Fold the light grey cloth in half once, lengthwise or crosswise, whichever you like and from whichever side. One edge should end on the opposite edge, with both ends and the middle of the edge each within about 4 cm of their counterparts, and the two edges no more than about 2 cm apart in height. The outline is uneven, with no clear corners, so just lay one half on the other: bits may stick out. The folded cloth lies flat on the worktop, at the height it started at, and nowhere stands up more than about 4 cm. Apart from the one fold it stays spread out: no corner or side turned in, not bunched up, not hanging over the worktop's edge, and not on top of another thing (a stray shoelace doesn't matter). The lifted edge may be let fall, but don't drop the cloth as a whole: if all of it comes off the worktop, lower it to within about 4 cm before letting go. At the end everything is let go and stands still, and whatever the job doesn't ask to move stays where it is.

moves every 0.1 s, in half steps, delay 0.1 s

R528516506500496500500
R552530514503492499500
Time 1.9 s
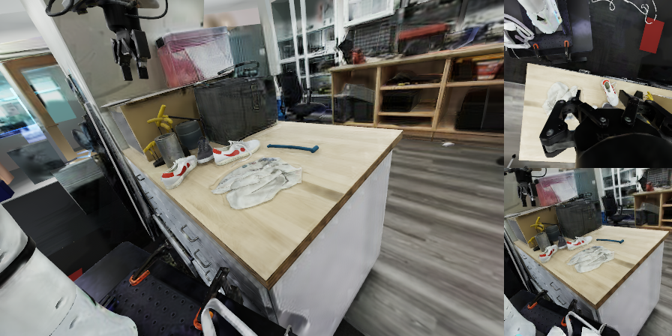C528 R420501397480597487421492560088e414429288

R586550523503486499500
R611564530505482498500
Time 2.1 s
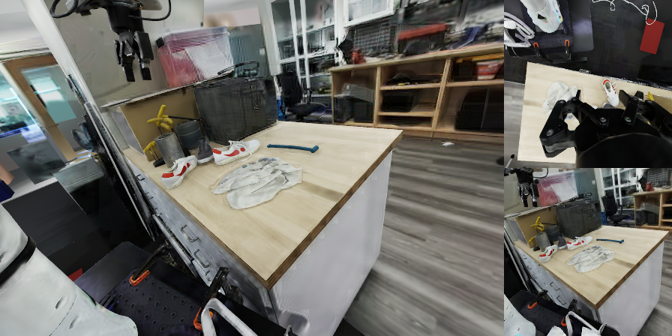C528 R423502397480597487420491559088e414429289

R628576535506478496500
R635582538506474496500
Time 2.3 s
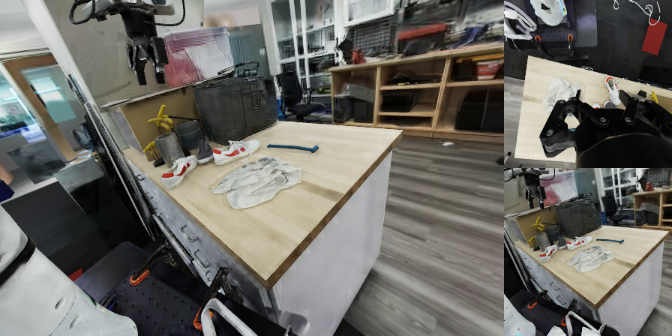C528 R431507399481597487417491556088e416430292

R638584541506472496494
R640582544506470496494
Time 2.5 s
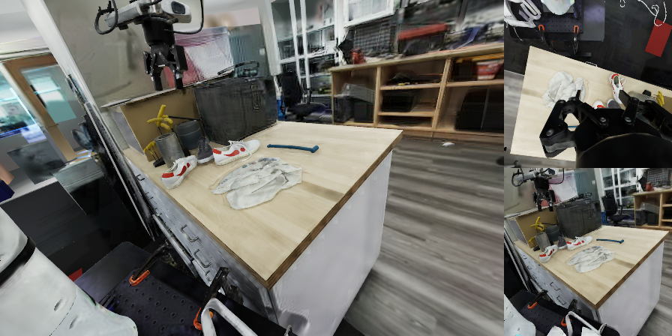C528 R443515402482598488413491549087e420431297

R641582547507470494493
R642580549507468494500
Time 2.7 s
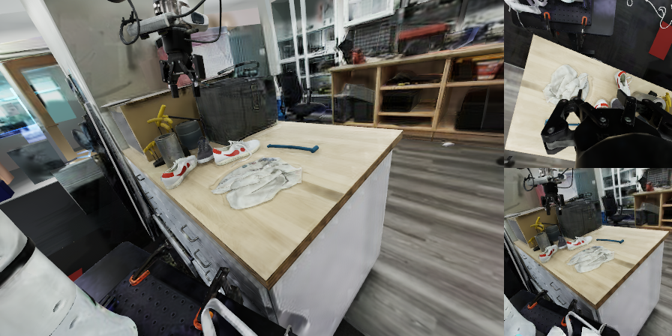C528 R453522404484598488410491543082e423432302

R642582549507468494500
R641584551509466495500
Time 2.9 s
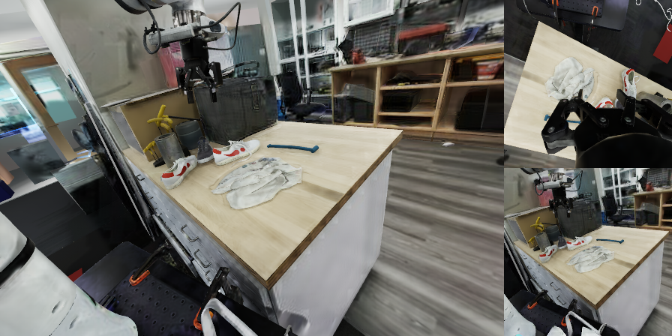C528 R460527406485598488408491538080e426433305

R639588550509464495495
R639590550509462495495
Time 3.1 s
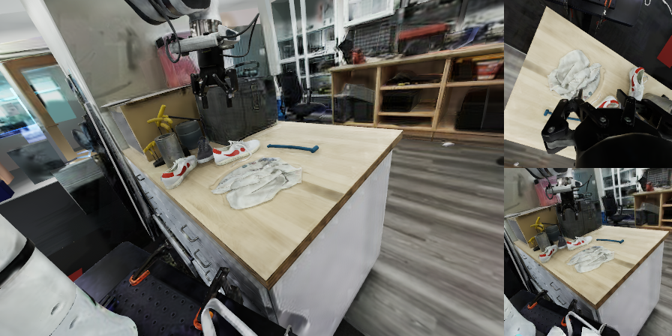C528 R469534408487599489405491530080e430436310

R637594549507460494493
R637596549509458495500
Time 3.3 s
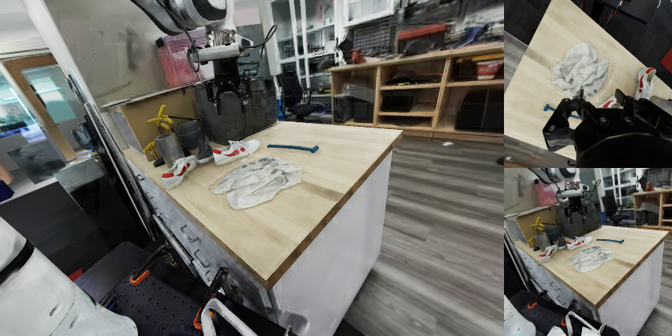C528 R481542411489599490402491519075e435440316

R635602551509456493494
R633606550509454493500
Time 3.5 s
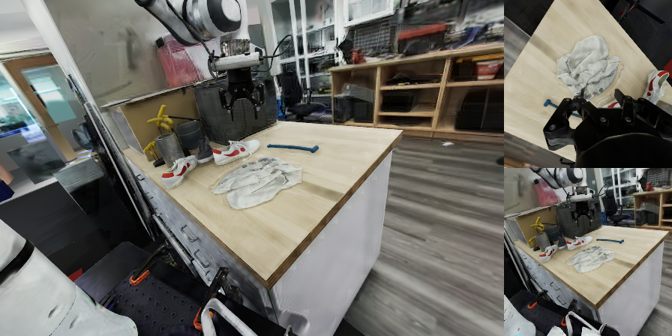C528 R488548413490599491401491512072e439443320

R624608546510450491493
R614610544512448492500
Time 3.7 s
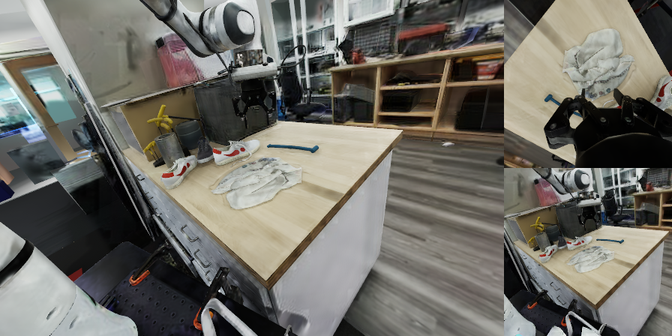C528 R496556416492599492400492501069e444448324

R596604540512446492493
R581600534512446492500
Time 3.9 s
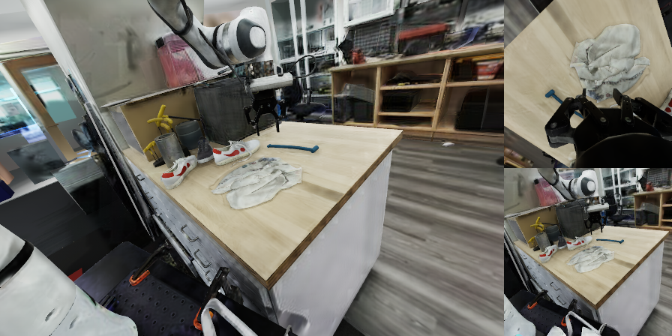C528 R504565418495600494401494488065e448453328

R557586529511450494494
R542576525511452494500
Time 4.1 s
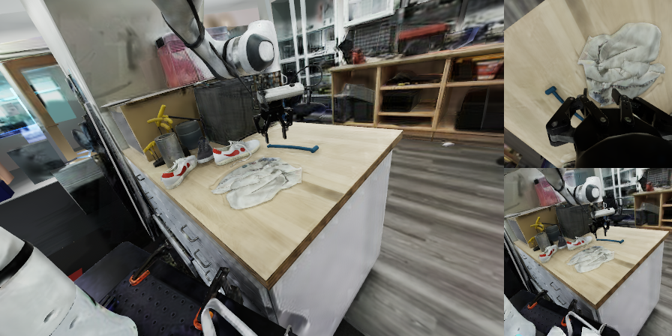C528 R510575419497600496404496472061e452458331

R526546521509466495500
R519522518506480496500
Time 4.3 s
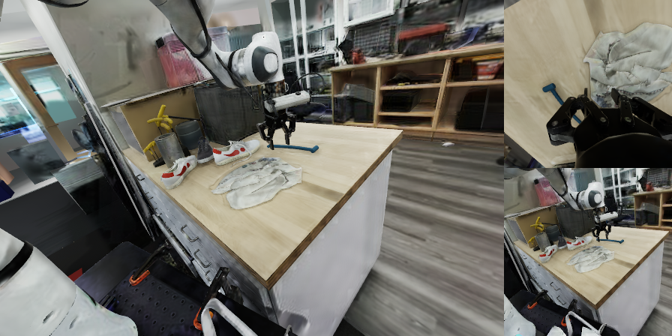C528 R511581420498600498407497463059e454460332

R516502515506488496500
R514492514505492498500
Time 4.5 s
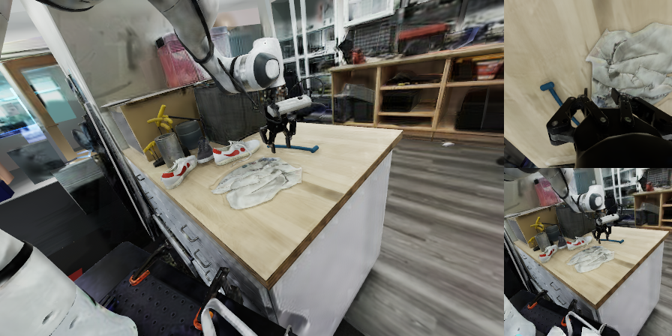C528 R511582420498600498408498461059e454461333

R515492510503494497500
R514494508503496497500
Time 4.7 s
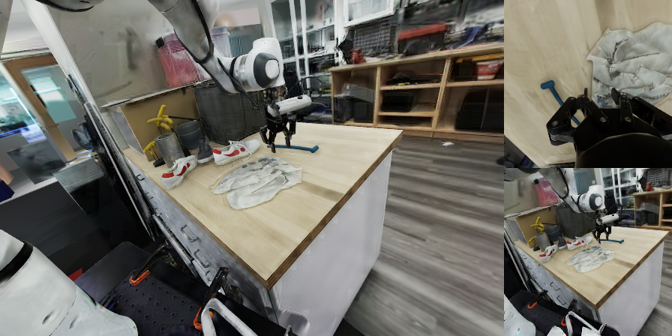C528 R512581421499600499408498460059e455461332

R512496507
R507500505
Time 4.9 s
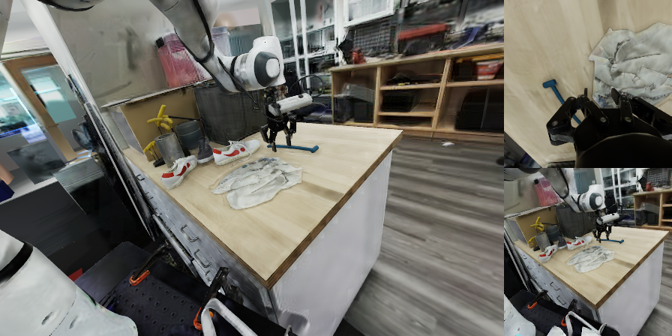C528 R512581421499600499409499459059e455461332

R503502503
hold
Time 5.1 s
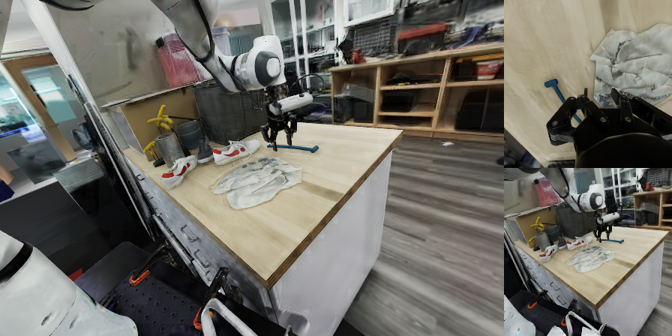C528 R513581422500600500409500459059e455461332

hold
hold
hold
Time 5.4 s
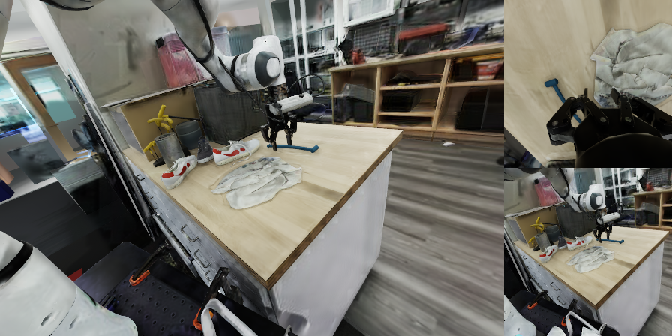C528 R513581422500600500409500458059e455461332

hold
hold
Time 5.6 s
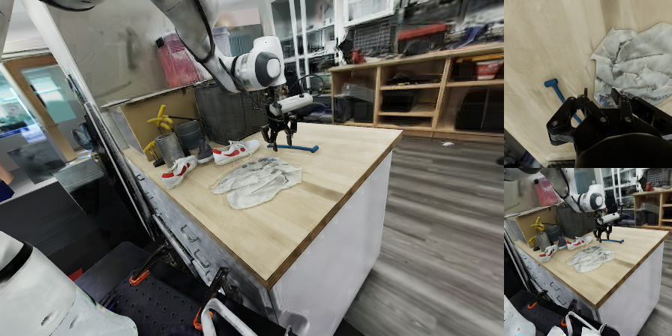C528 R513581422500600500409500458059e455462332

hold
R500522496
R499542491
R499556487
R497552486
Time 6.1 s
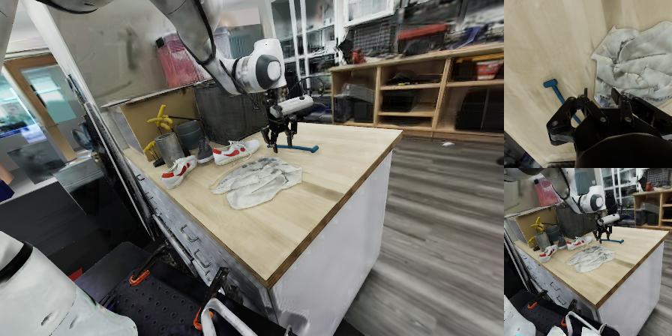C528 R513585422500600500409500458059e456463333

R497546486
R498534489
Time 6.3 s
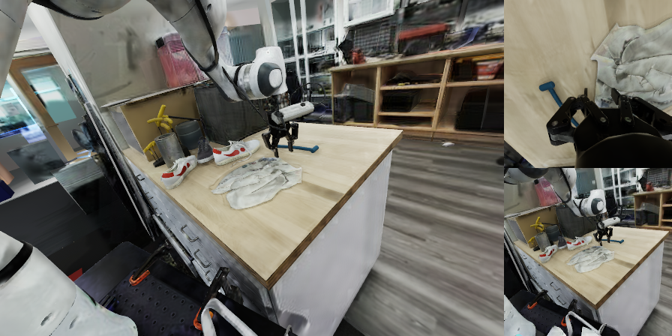C528 R513588421500600500409500459059e457464334

R497526490
R497522490
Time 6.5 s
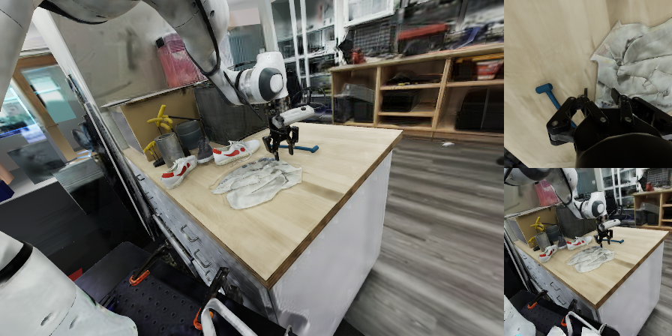C528 R513591421499600500409500459059e457466334

R497520490
R499518491
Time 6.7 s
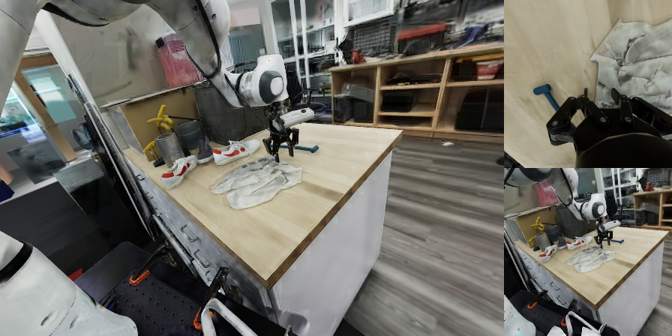C528 R513593421499600500409500458059e458467335

R499518491
R499516491
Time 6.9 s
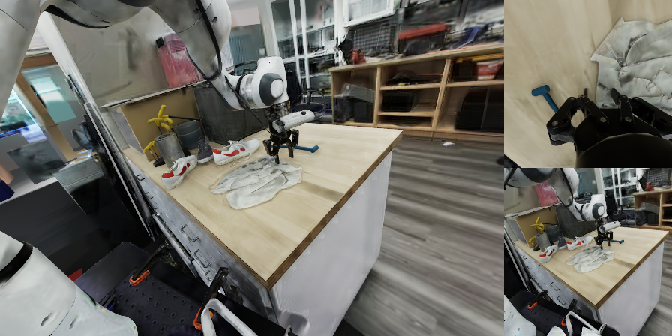C528 R513595421499600500409500458059e458467335

R499512491
R501508492
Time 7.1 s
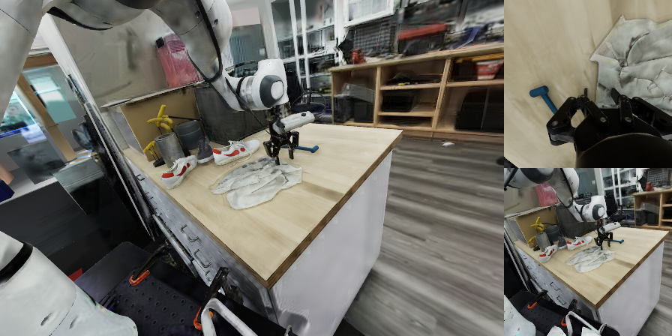C528 R513596421499600500409500458059e458468336

R501504492498500499460
R501502492498500499460
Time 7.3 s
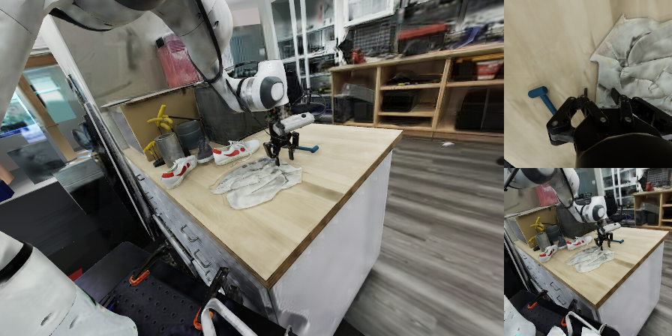C528 R513596421499600500409499458057e458468336

R501500492498500499460
R501500492498500499460
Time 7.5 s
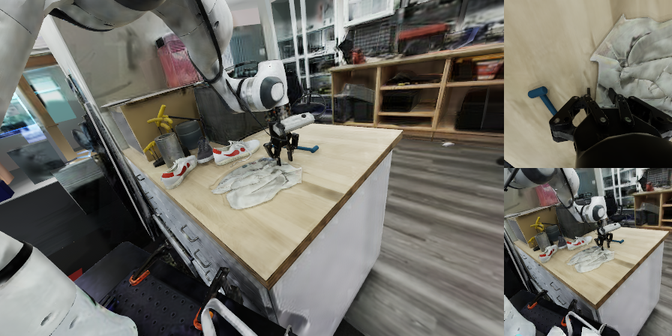C528 R513596421499600501409500458038e458468336

R499502491498500499463
R499504491498500499473
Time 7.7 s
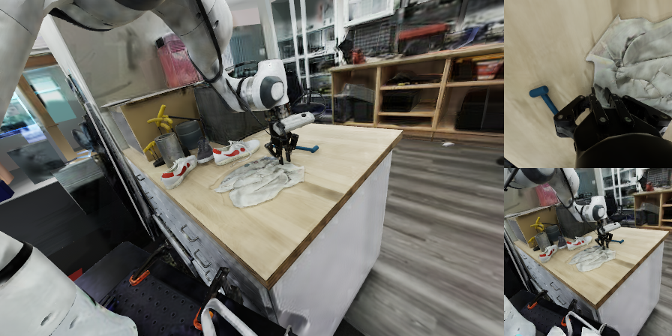C528 R513595421500600501409500458019e458468336

R495506490498500499482
R495506490497500501491
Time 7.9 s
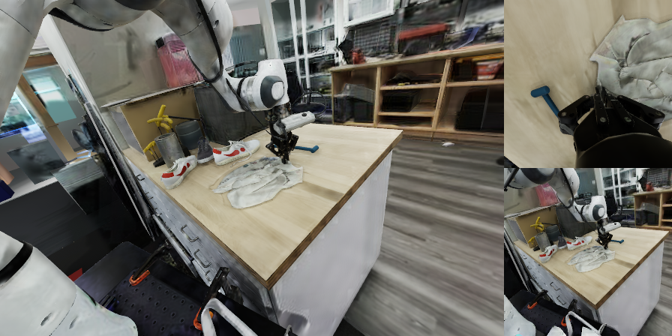C528 R514596421500600501409500458010e458468336

R495504491498500499491
R495504491498500499491
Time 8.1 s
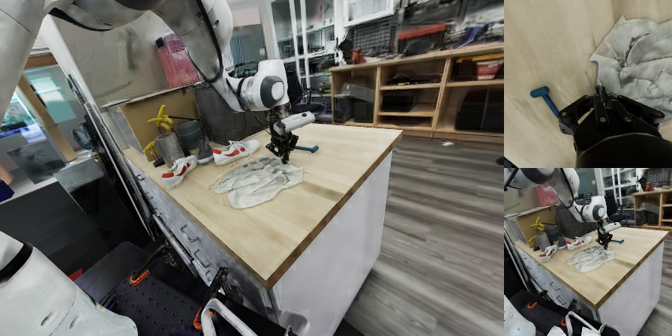C528 R513596421500600500409500458010e458468336

R495504491
R495504491
R495504491
R495504491
R495504491
R495502491
R495502491
R495502491
R495502491
R497502492
R497502492
R497502492
R497502492
R497502492
R497502492
R497502492
R497502492
R495480491501500496491
R493458491503500493491
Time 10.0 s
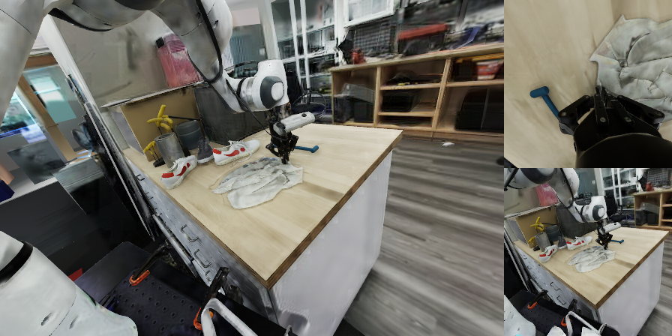C528 R513596421500600501409501458010e458468336

R487426489512500479491
R484394487519500469491
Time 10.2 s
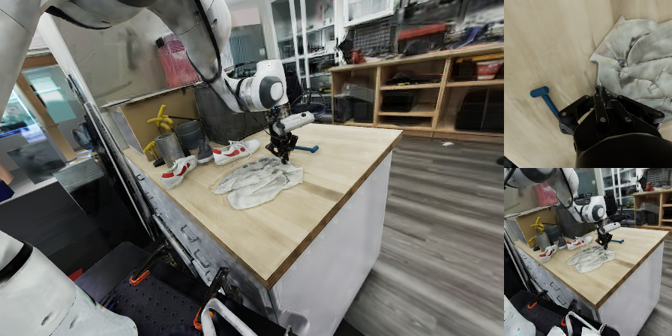C528 R513595421502600501410502457010e457466335

R472374483524502460491
R462366477526502456491
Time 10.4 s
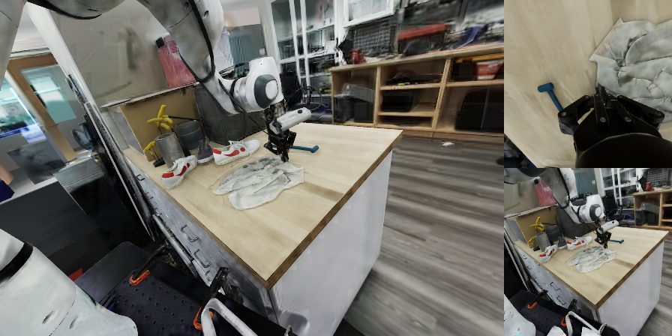C528 R513589421513599507411515457010e452460333

R450372468528502457491
R444382463529502458491
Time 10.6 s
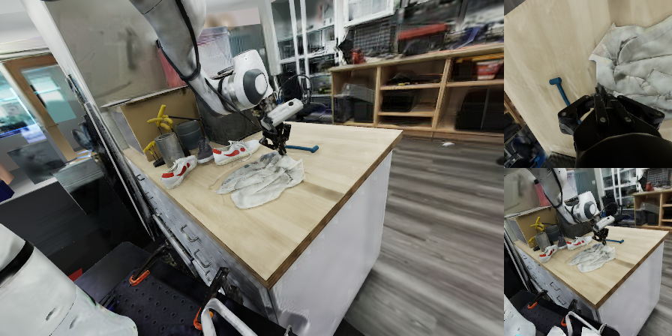C528 R511581420525596513414528457010e446453330

R441394460531502459491
R440404461531502460491
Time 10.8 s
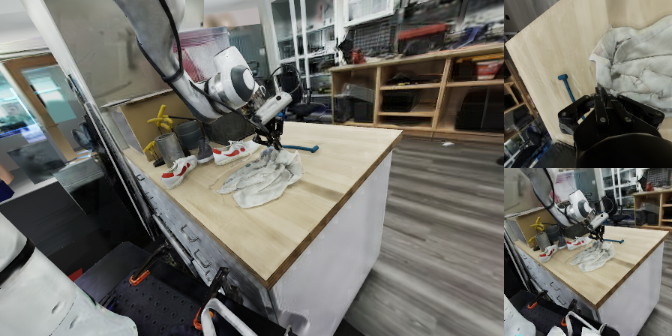C528 R508575417537591519419542458010e438447327

R449426471525502475491
R454438480521504478491
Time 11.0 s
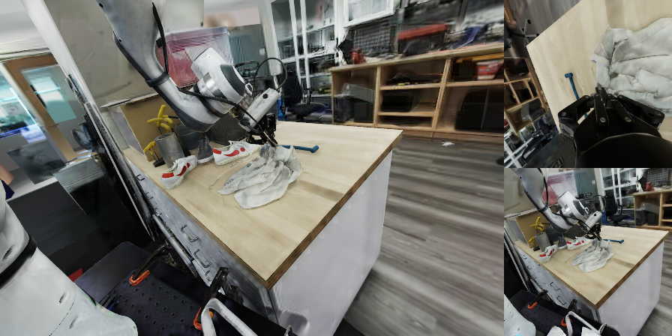C528 R503571413545586525424551460010e432444325

R469446490519504484491
R472448494521504480491
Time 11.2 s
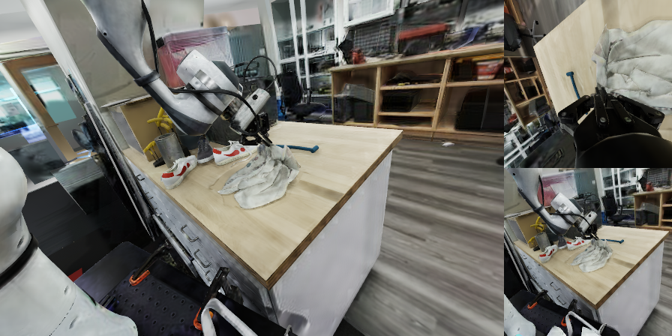C528 R501569412548584527426555461010e428442324

R477450498521504480491
R474452496520504478491
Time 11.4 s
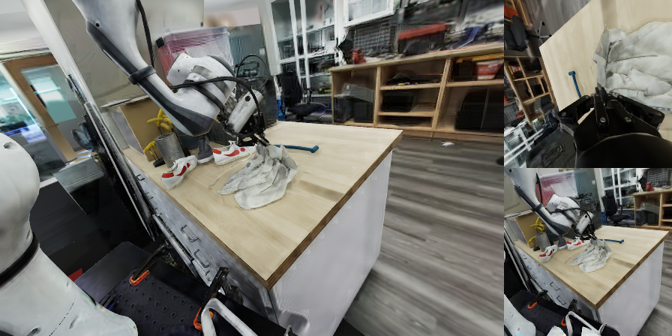C528 R498567409553579530430561463010e423441323

R478456502520502478491
R470452499524502471491
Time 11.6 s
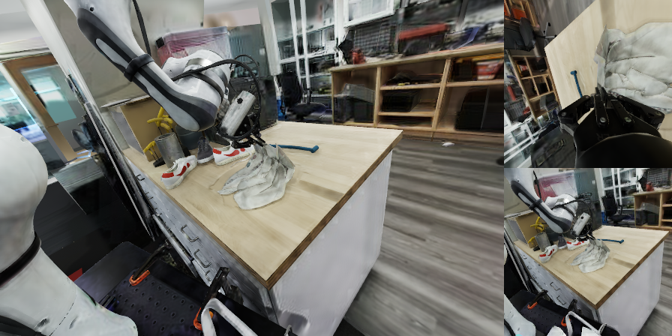C528 R495566408555577532432564463010e420440323

R461452491528504462491
R444450484534502457491
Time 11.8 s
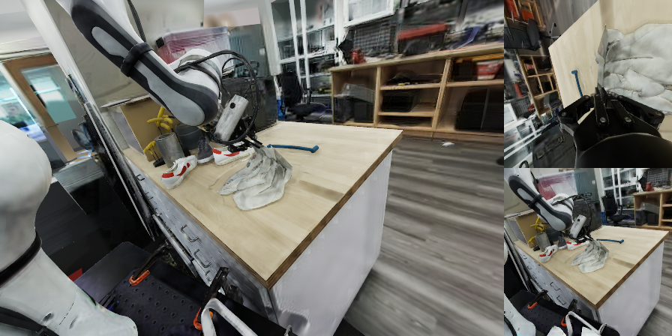C528 R492566405562570535439571465010e416439320

R449450493529502469491
R442462490526500478491
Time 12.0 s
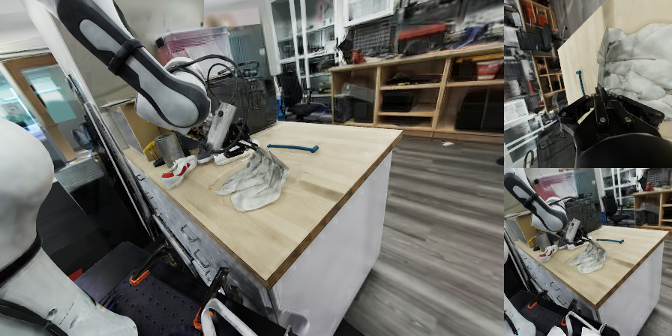C528 R488566403568564537445577468010e415438318

R443470486521500485491
R438480482519498484491
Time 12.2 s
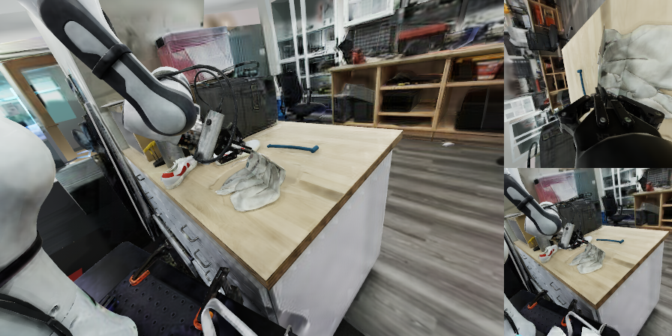C528 R483567400570559539449581470010e415436315

R434494481513498490491
R436506483506496496491
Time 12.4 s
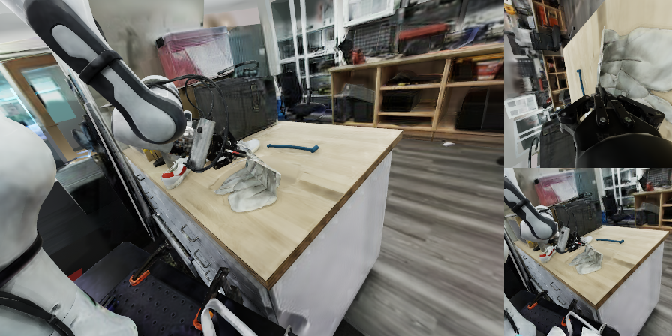C528 R477569396572556541452583471010e414435313

R440512487502496501491
R444516489500498506491
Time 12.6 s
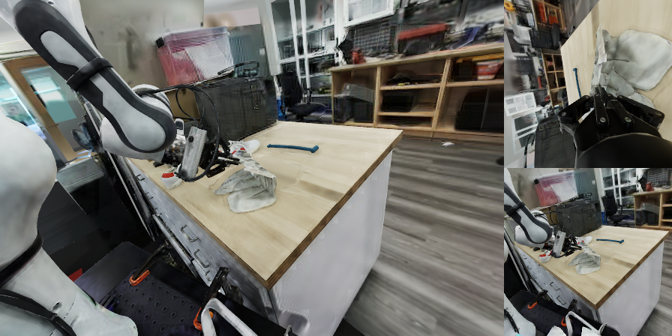C528 R471573393570558541452581467010e413435312

R445520487496500509491
R445524487495500513491
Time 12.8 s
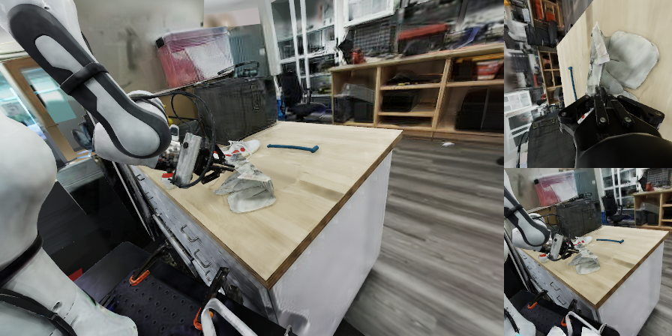C528 R468575391569560541452580465010e413435312

R444530484492500514491
R446532483490500515491
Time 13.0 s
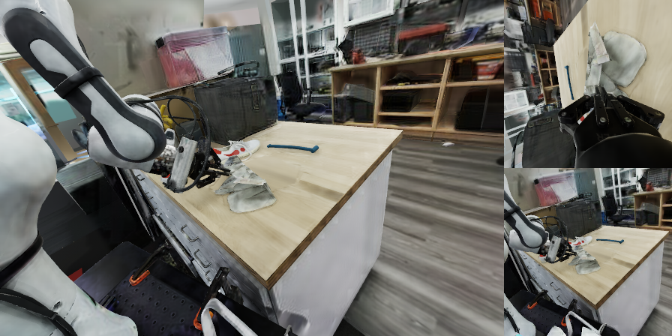C528 R463578389567562541450578463010e412435312

R457528490491500512491
R471516504493500508491
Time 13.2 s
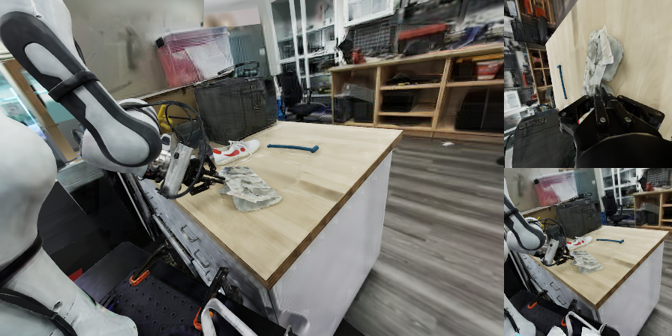C528 R459582385564567539447574460009e411435313

R482512514496500505491
R488510521
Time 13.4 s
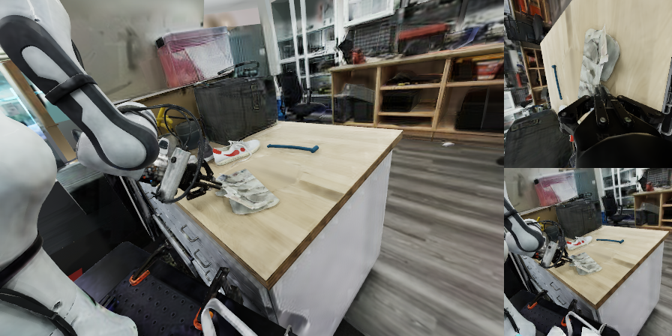C528 R456584383562569537445572457009e411436313

R492510525499500502491
R494508526
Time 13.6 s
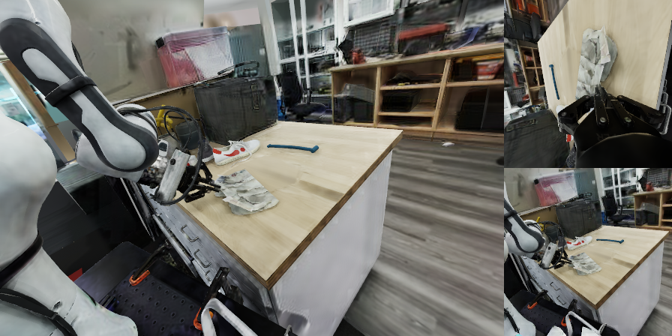C528 R454586381561570536445571455009e410436314

R495508528503502503491
R497506531505504504491
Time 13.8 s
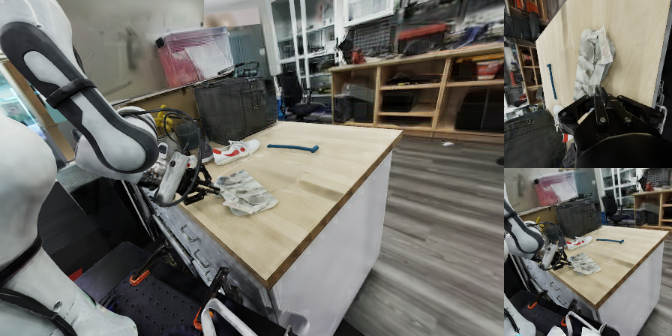C528 R454588380561571535445570453009e409437316

R496506533505504504491
R499504536505504504491
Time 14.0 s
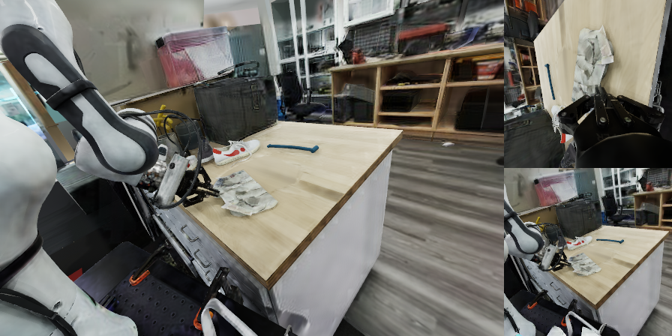C528 R453589380560572535445569453009e408437316

R500500539505504504491
R502496539506504502491
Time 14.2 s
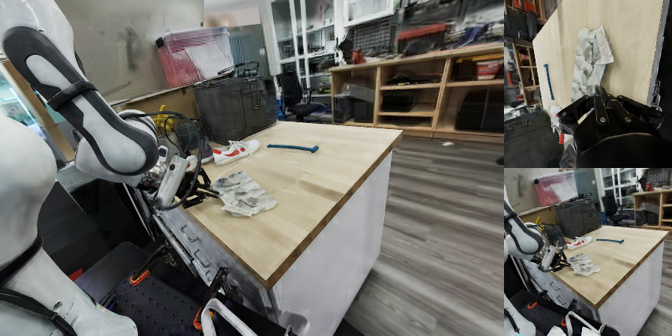C528 R453590379560572535445569453009e408437317

R502494539507504503491
R502492539507504503491
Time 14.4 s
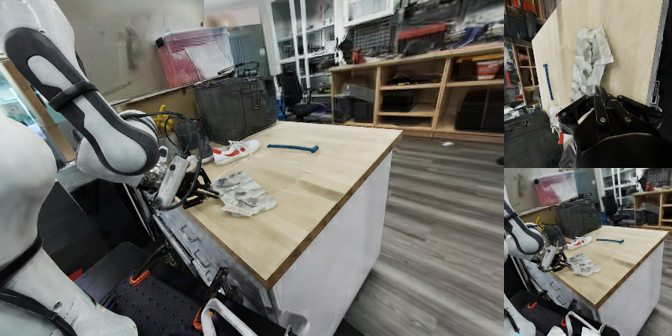C528 R453590379560572534444568453009e408438317

R502492539507504503491
R503492536506502502491
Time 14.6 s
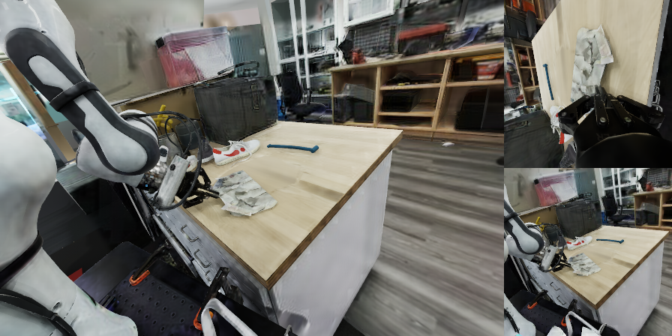C528 R452590381560572535444568454009e408438318

R503494525
R503496514
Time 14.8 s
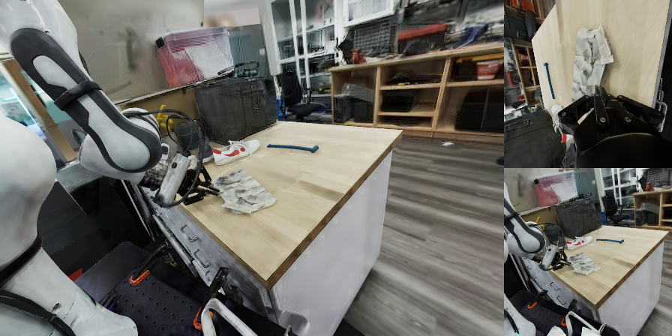C528 R453589384559572536443569455009e408438318

R500498504
R501500498
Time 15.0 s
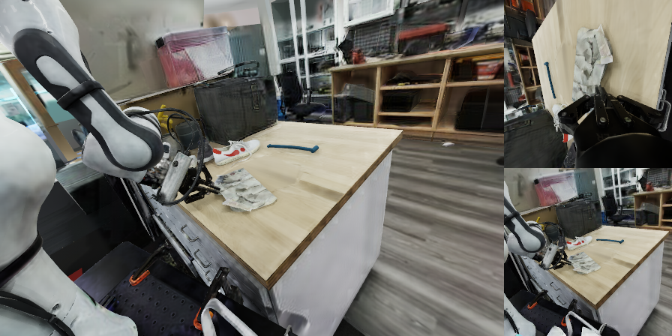C528 R453589385559572536443569455009e408438319

hold
hold
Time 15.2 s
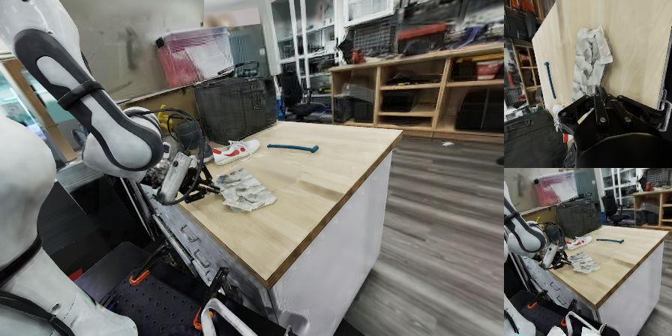C528 R453589385559572536443569455009e408438319

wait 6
R501500496500500500527
R501500498500500500527
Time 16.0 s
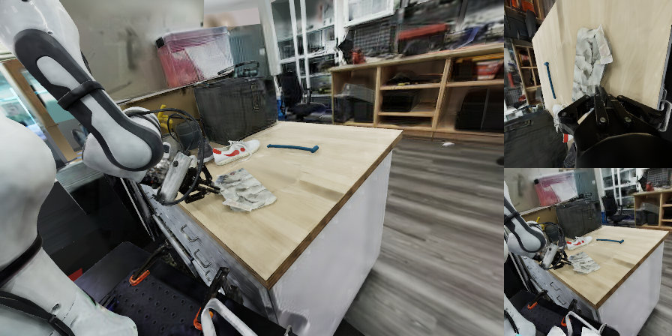C528 R453589385559572536443569455010e408438319

R501498498500500500526
R500498500500500500516
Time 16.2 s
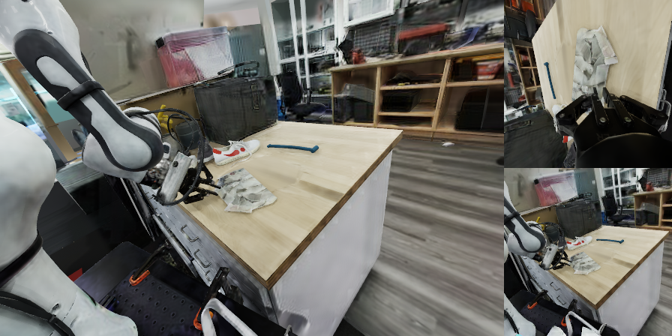C528 R453589384559572536443569455028e408438319

R500498500500500500508
hold
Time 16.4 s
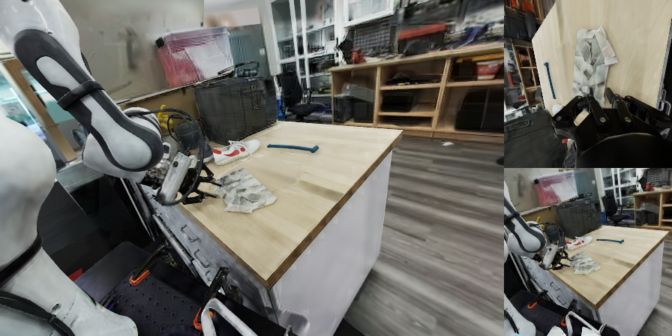C528 R453589384559572536443569455036e408438319

hold
hold
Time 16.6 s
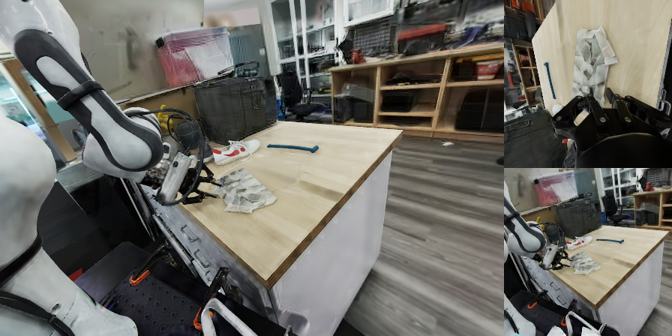C528 R453589384559572536443569455036e408438319

hold
hold
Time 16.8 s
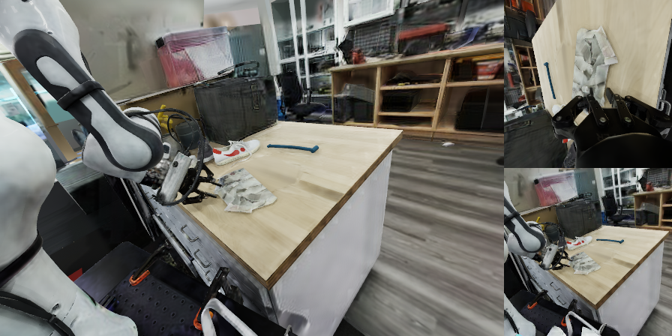C528 R453589384559572536443569455036e408438319

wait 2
R490468494
R479438488
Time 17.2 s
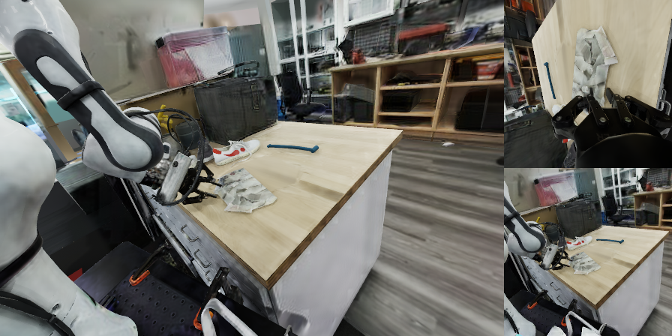C528 R453589384559572535443569456036e408438318

R474390483501500498540
R471352480501498498540
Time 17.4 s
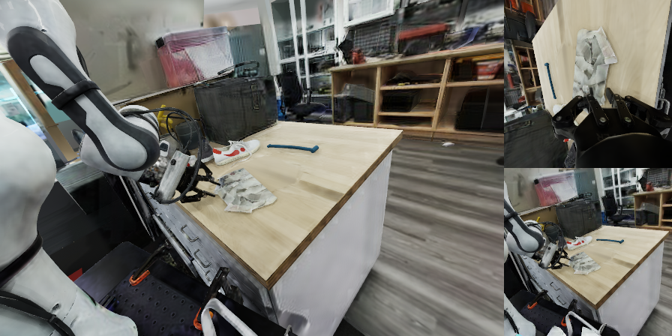C528 R452586384560572535442569456037e410436315

R475378477502498501540
R480418473501496503540
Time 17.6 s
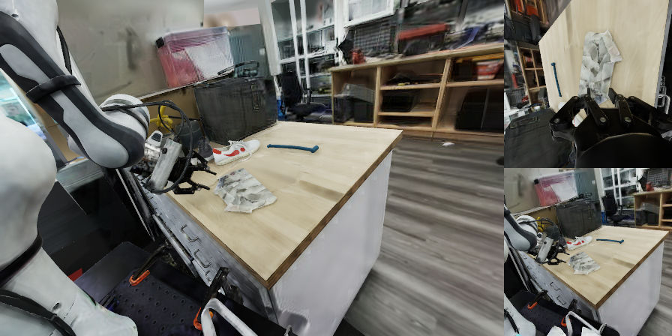C528 R451577385561571535443570457052e416433305

R489460472499496502532
R498484478496498499523
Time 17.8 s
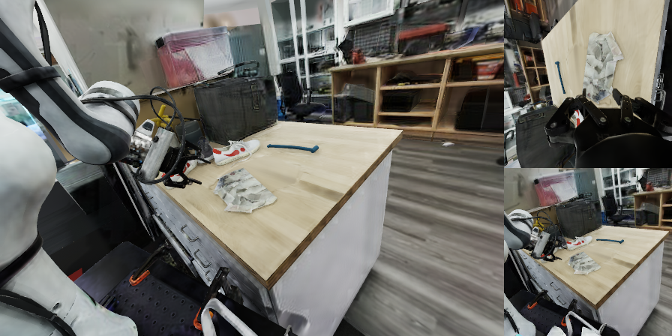C528 R449571384559572537442570457069e423430295

R501494486496500499515
R506496491497500497506
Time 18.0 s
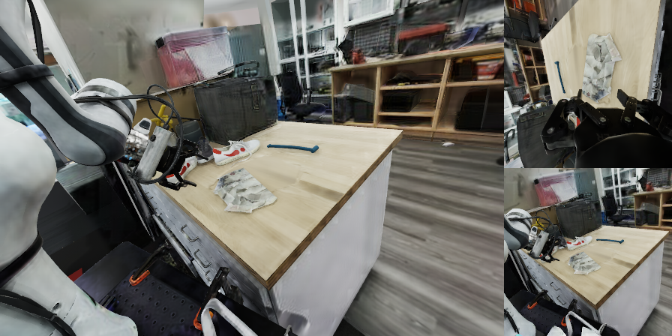C528 R448570382559572537442569457088e425430291

R504496495
R503496497
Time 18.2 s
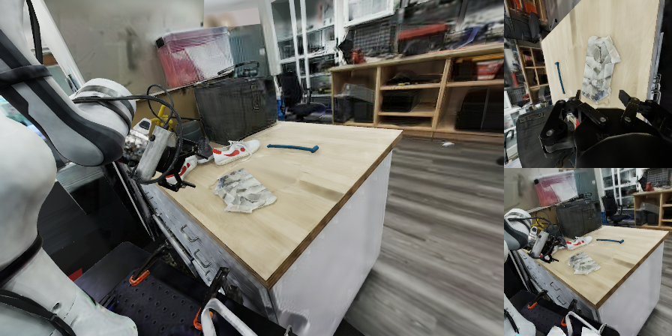C528 R449570382559572536443569456088e425430291

hold
hold
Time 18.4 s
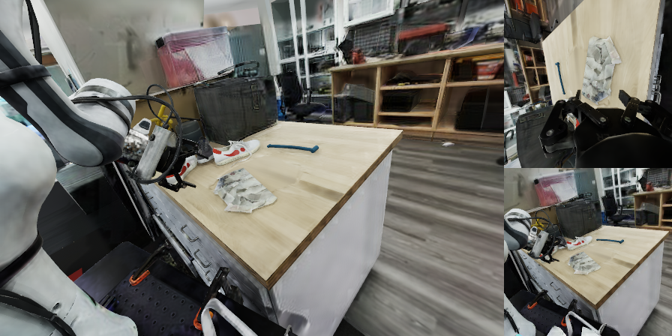C528 R449570382560572536443569456088e425430291

hold
hold
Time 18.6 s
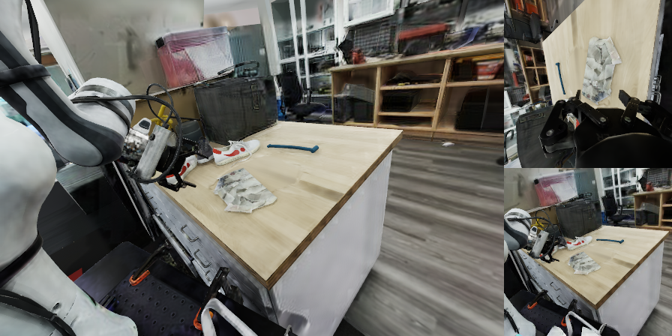C528 R449569382560572536443569456088e426430290

hold
hold
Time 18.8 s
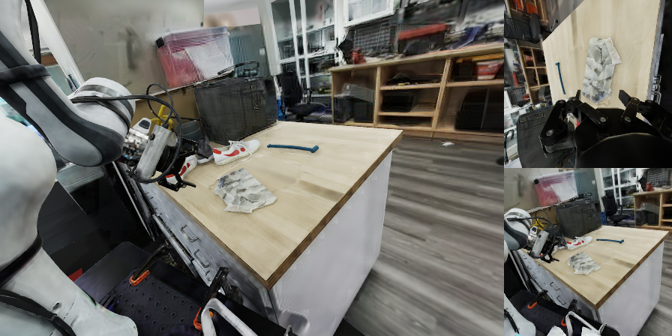C528 R449569382559572536443569456088e426430290

hold
hold
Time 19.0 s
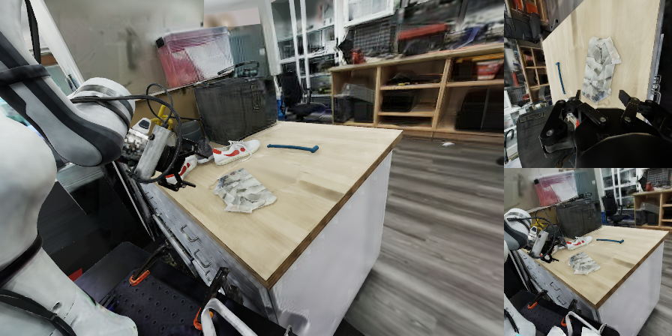C528 R449569382559572536443569456088e426430290

hold
hold
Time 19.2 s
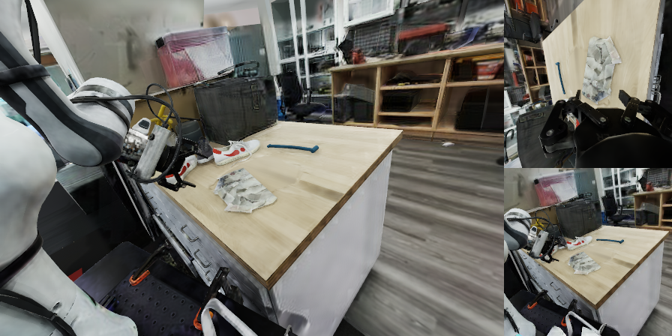C528 R449569382559572536443569456088e426430290

hold
hold
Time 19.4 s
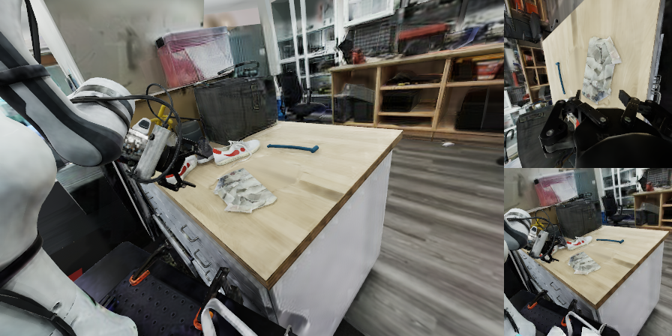C528 R449569382559572536443569456088e426430290

hold
hold
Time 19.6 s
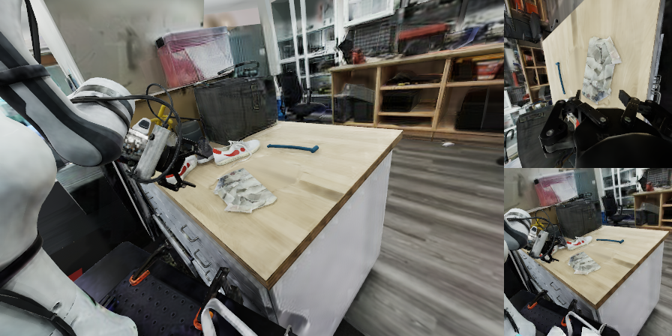C528 R449569382559572536443569456088e426430290

hold
hold
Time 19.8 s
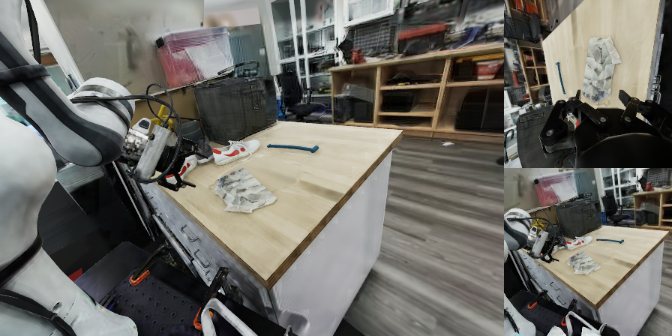C528 R449569382559572536443569456088e426430290

hold
hold
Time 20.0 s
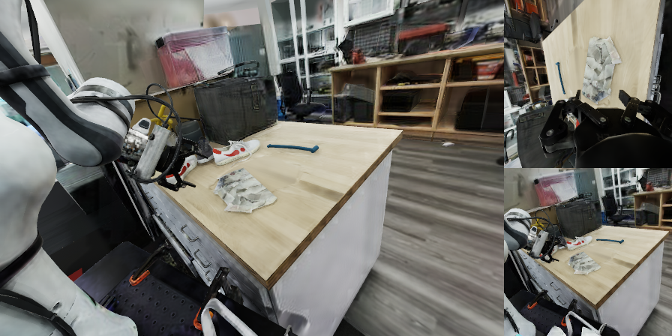C528 R449569382559572536443569456088e426430290

hold
hold
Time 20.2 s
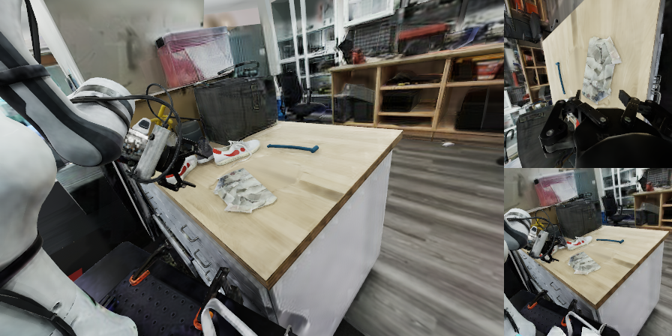C528 R449569382559572536443569456088e426430290

done
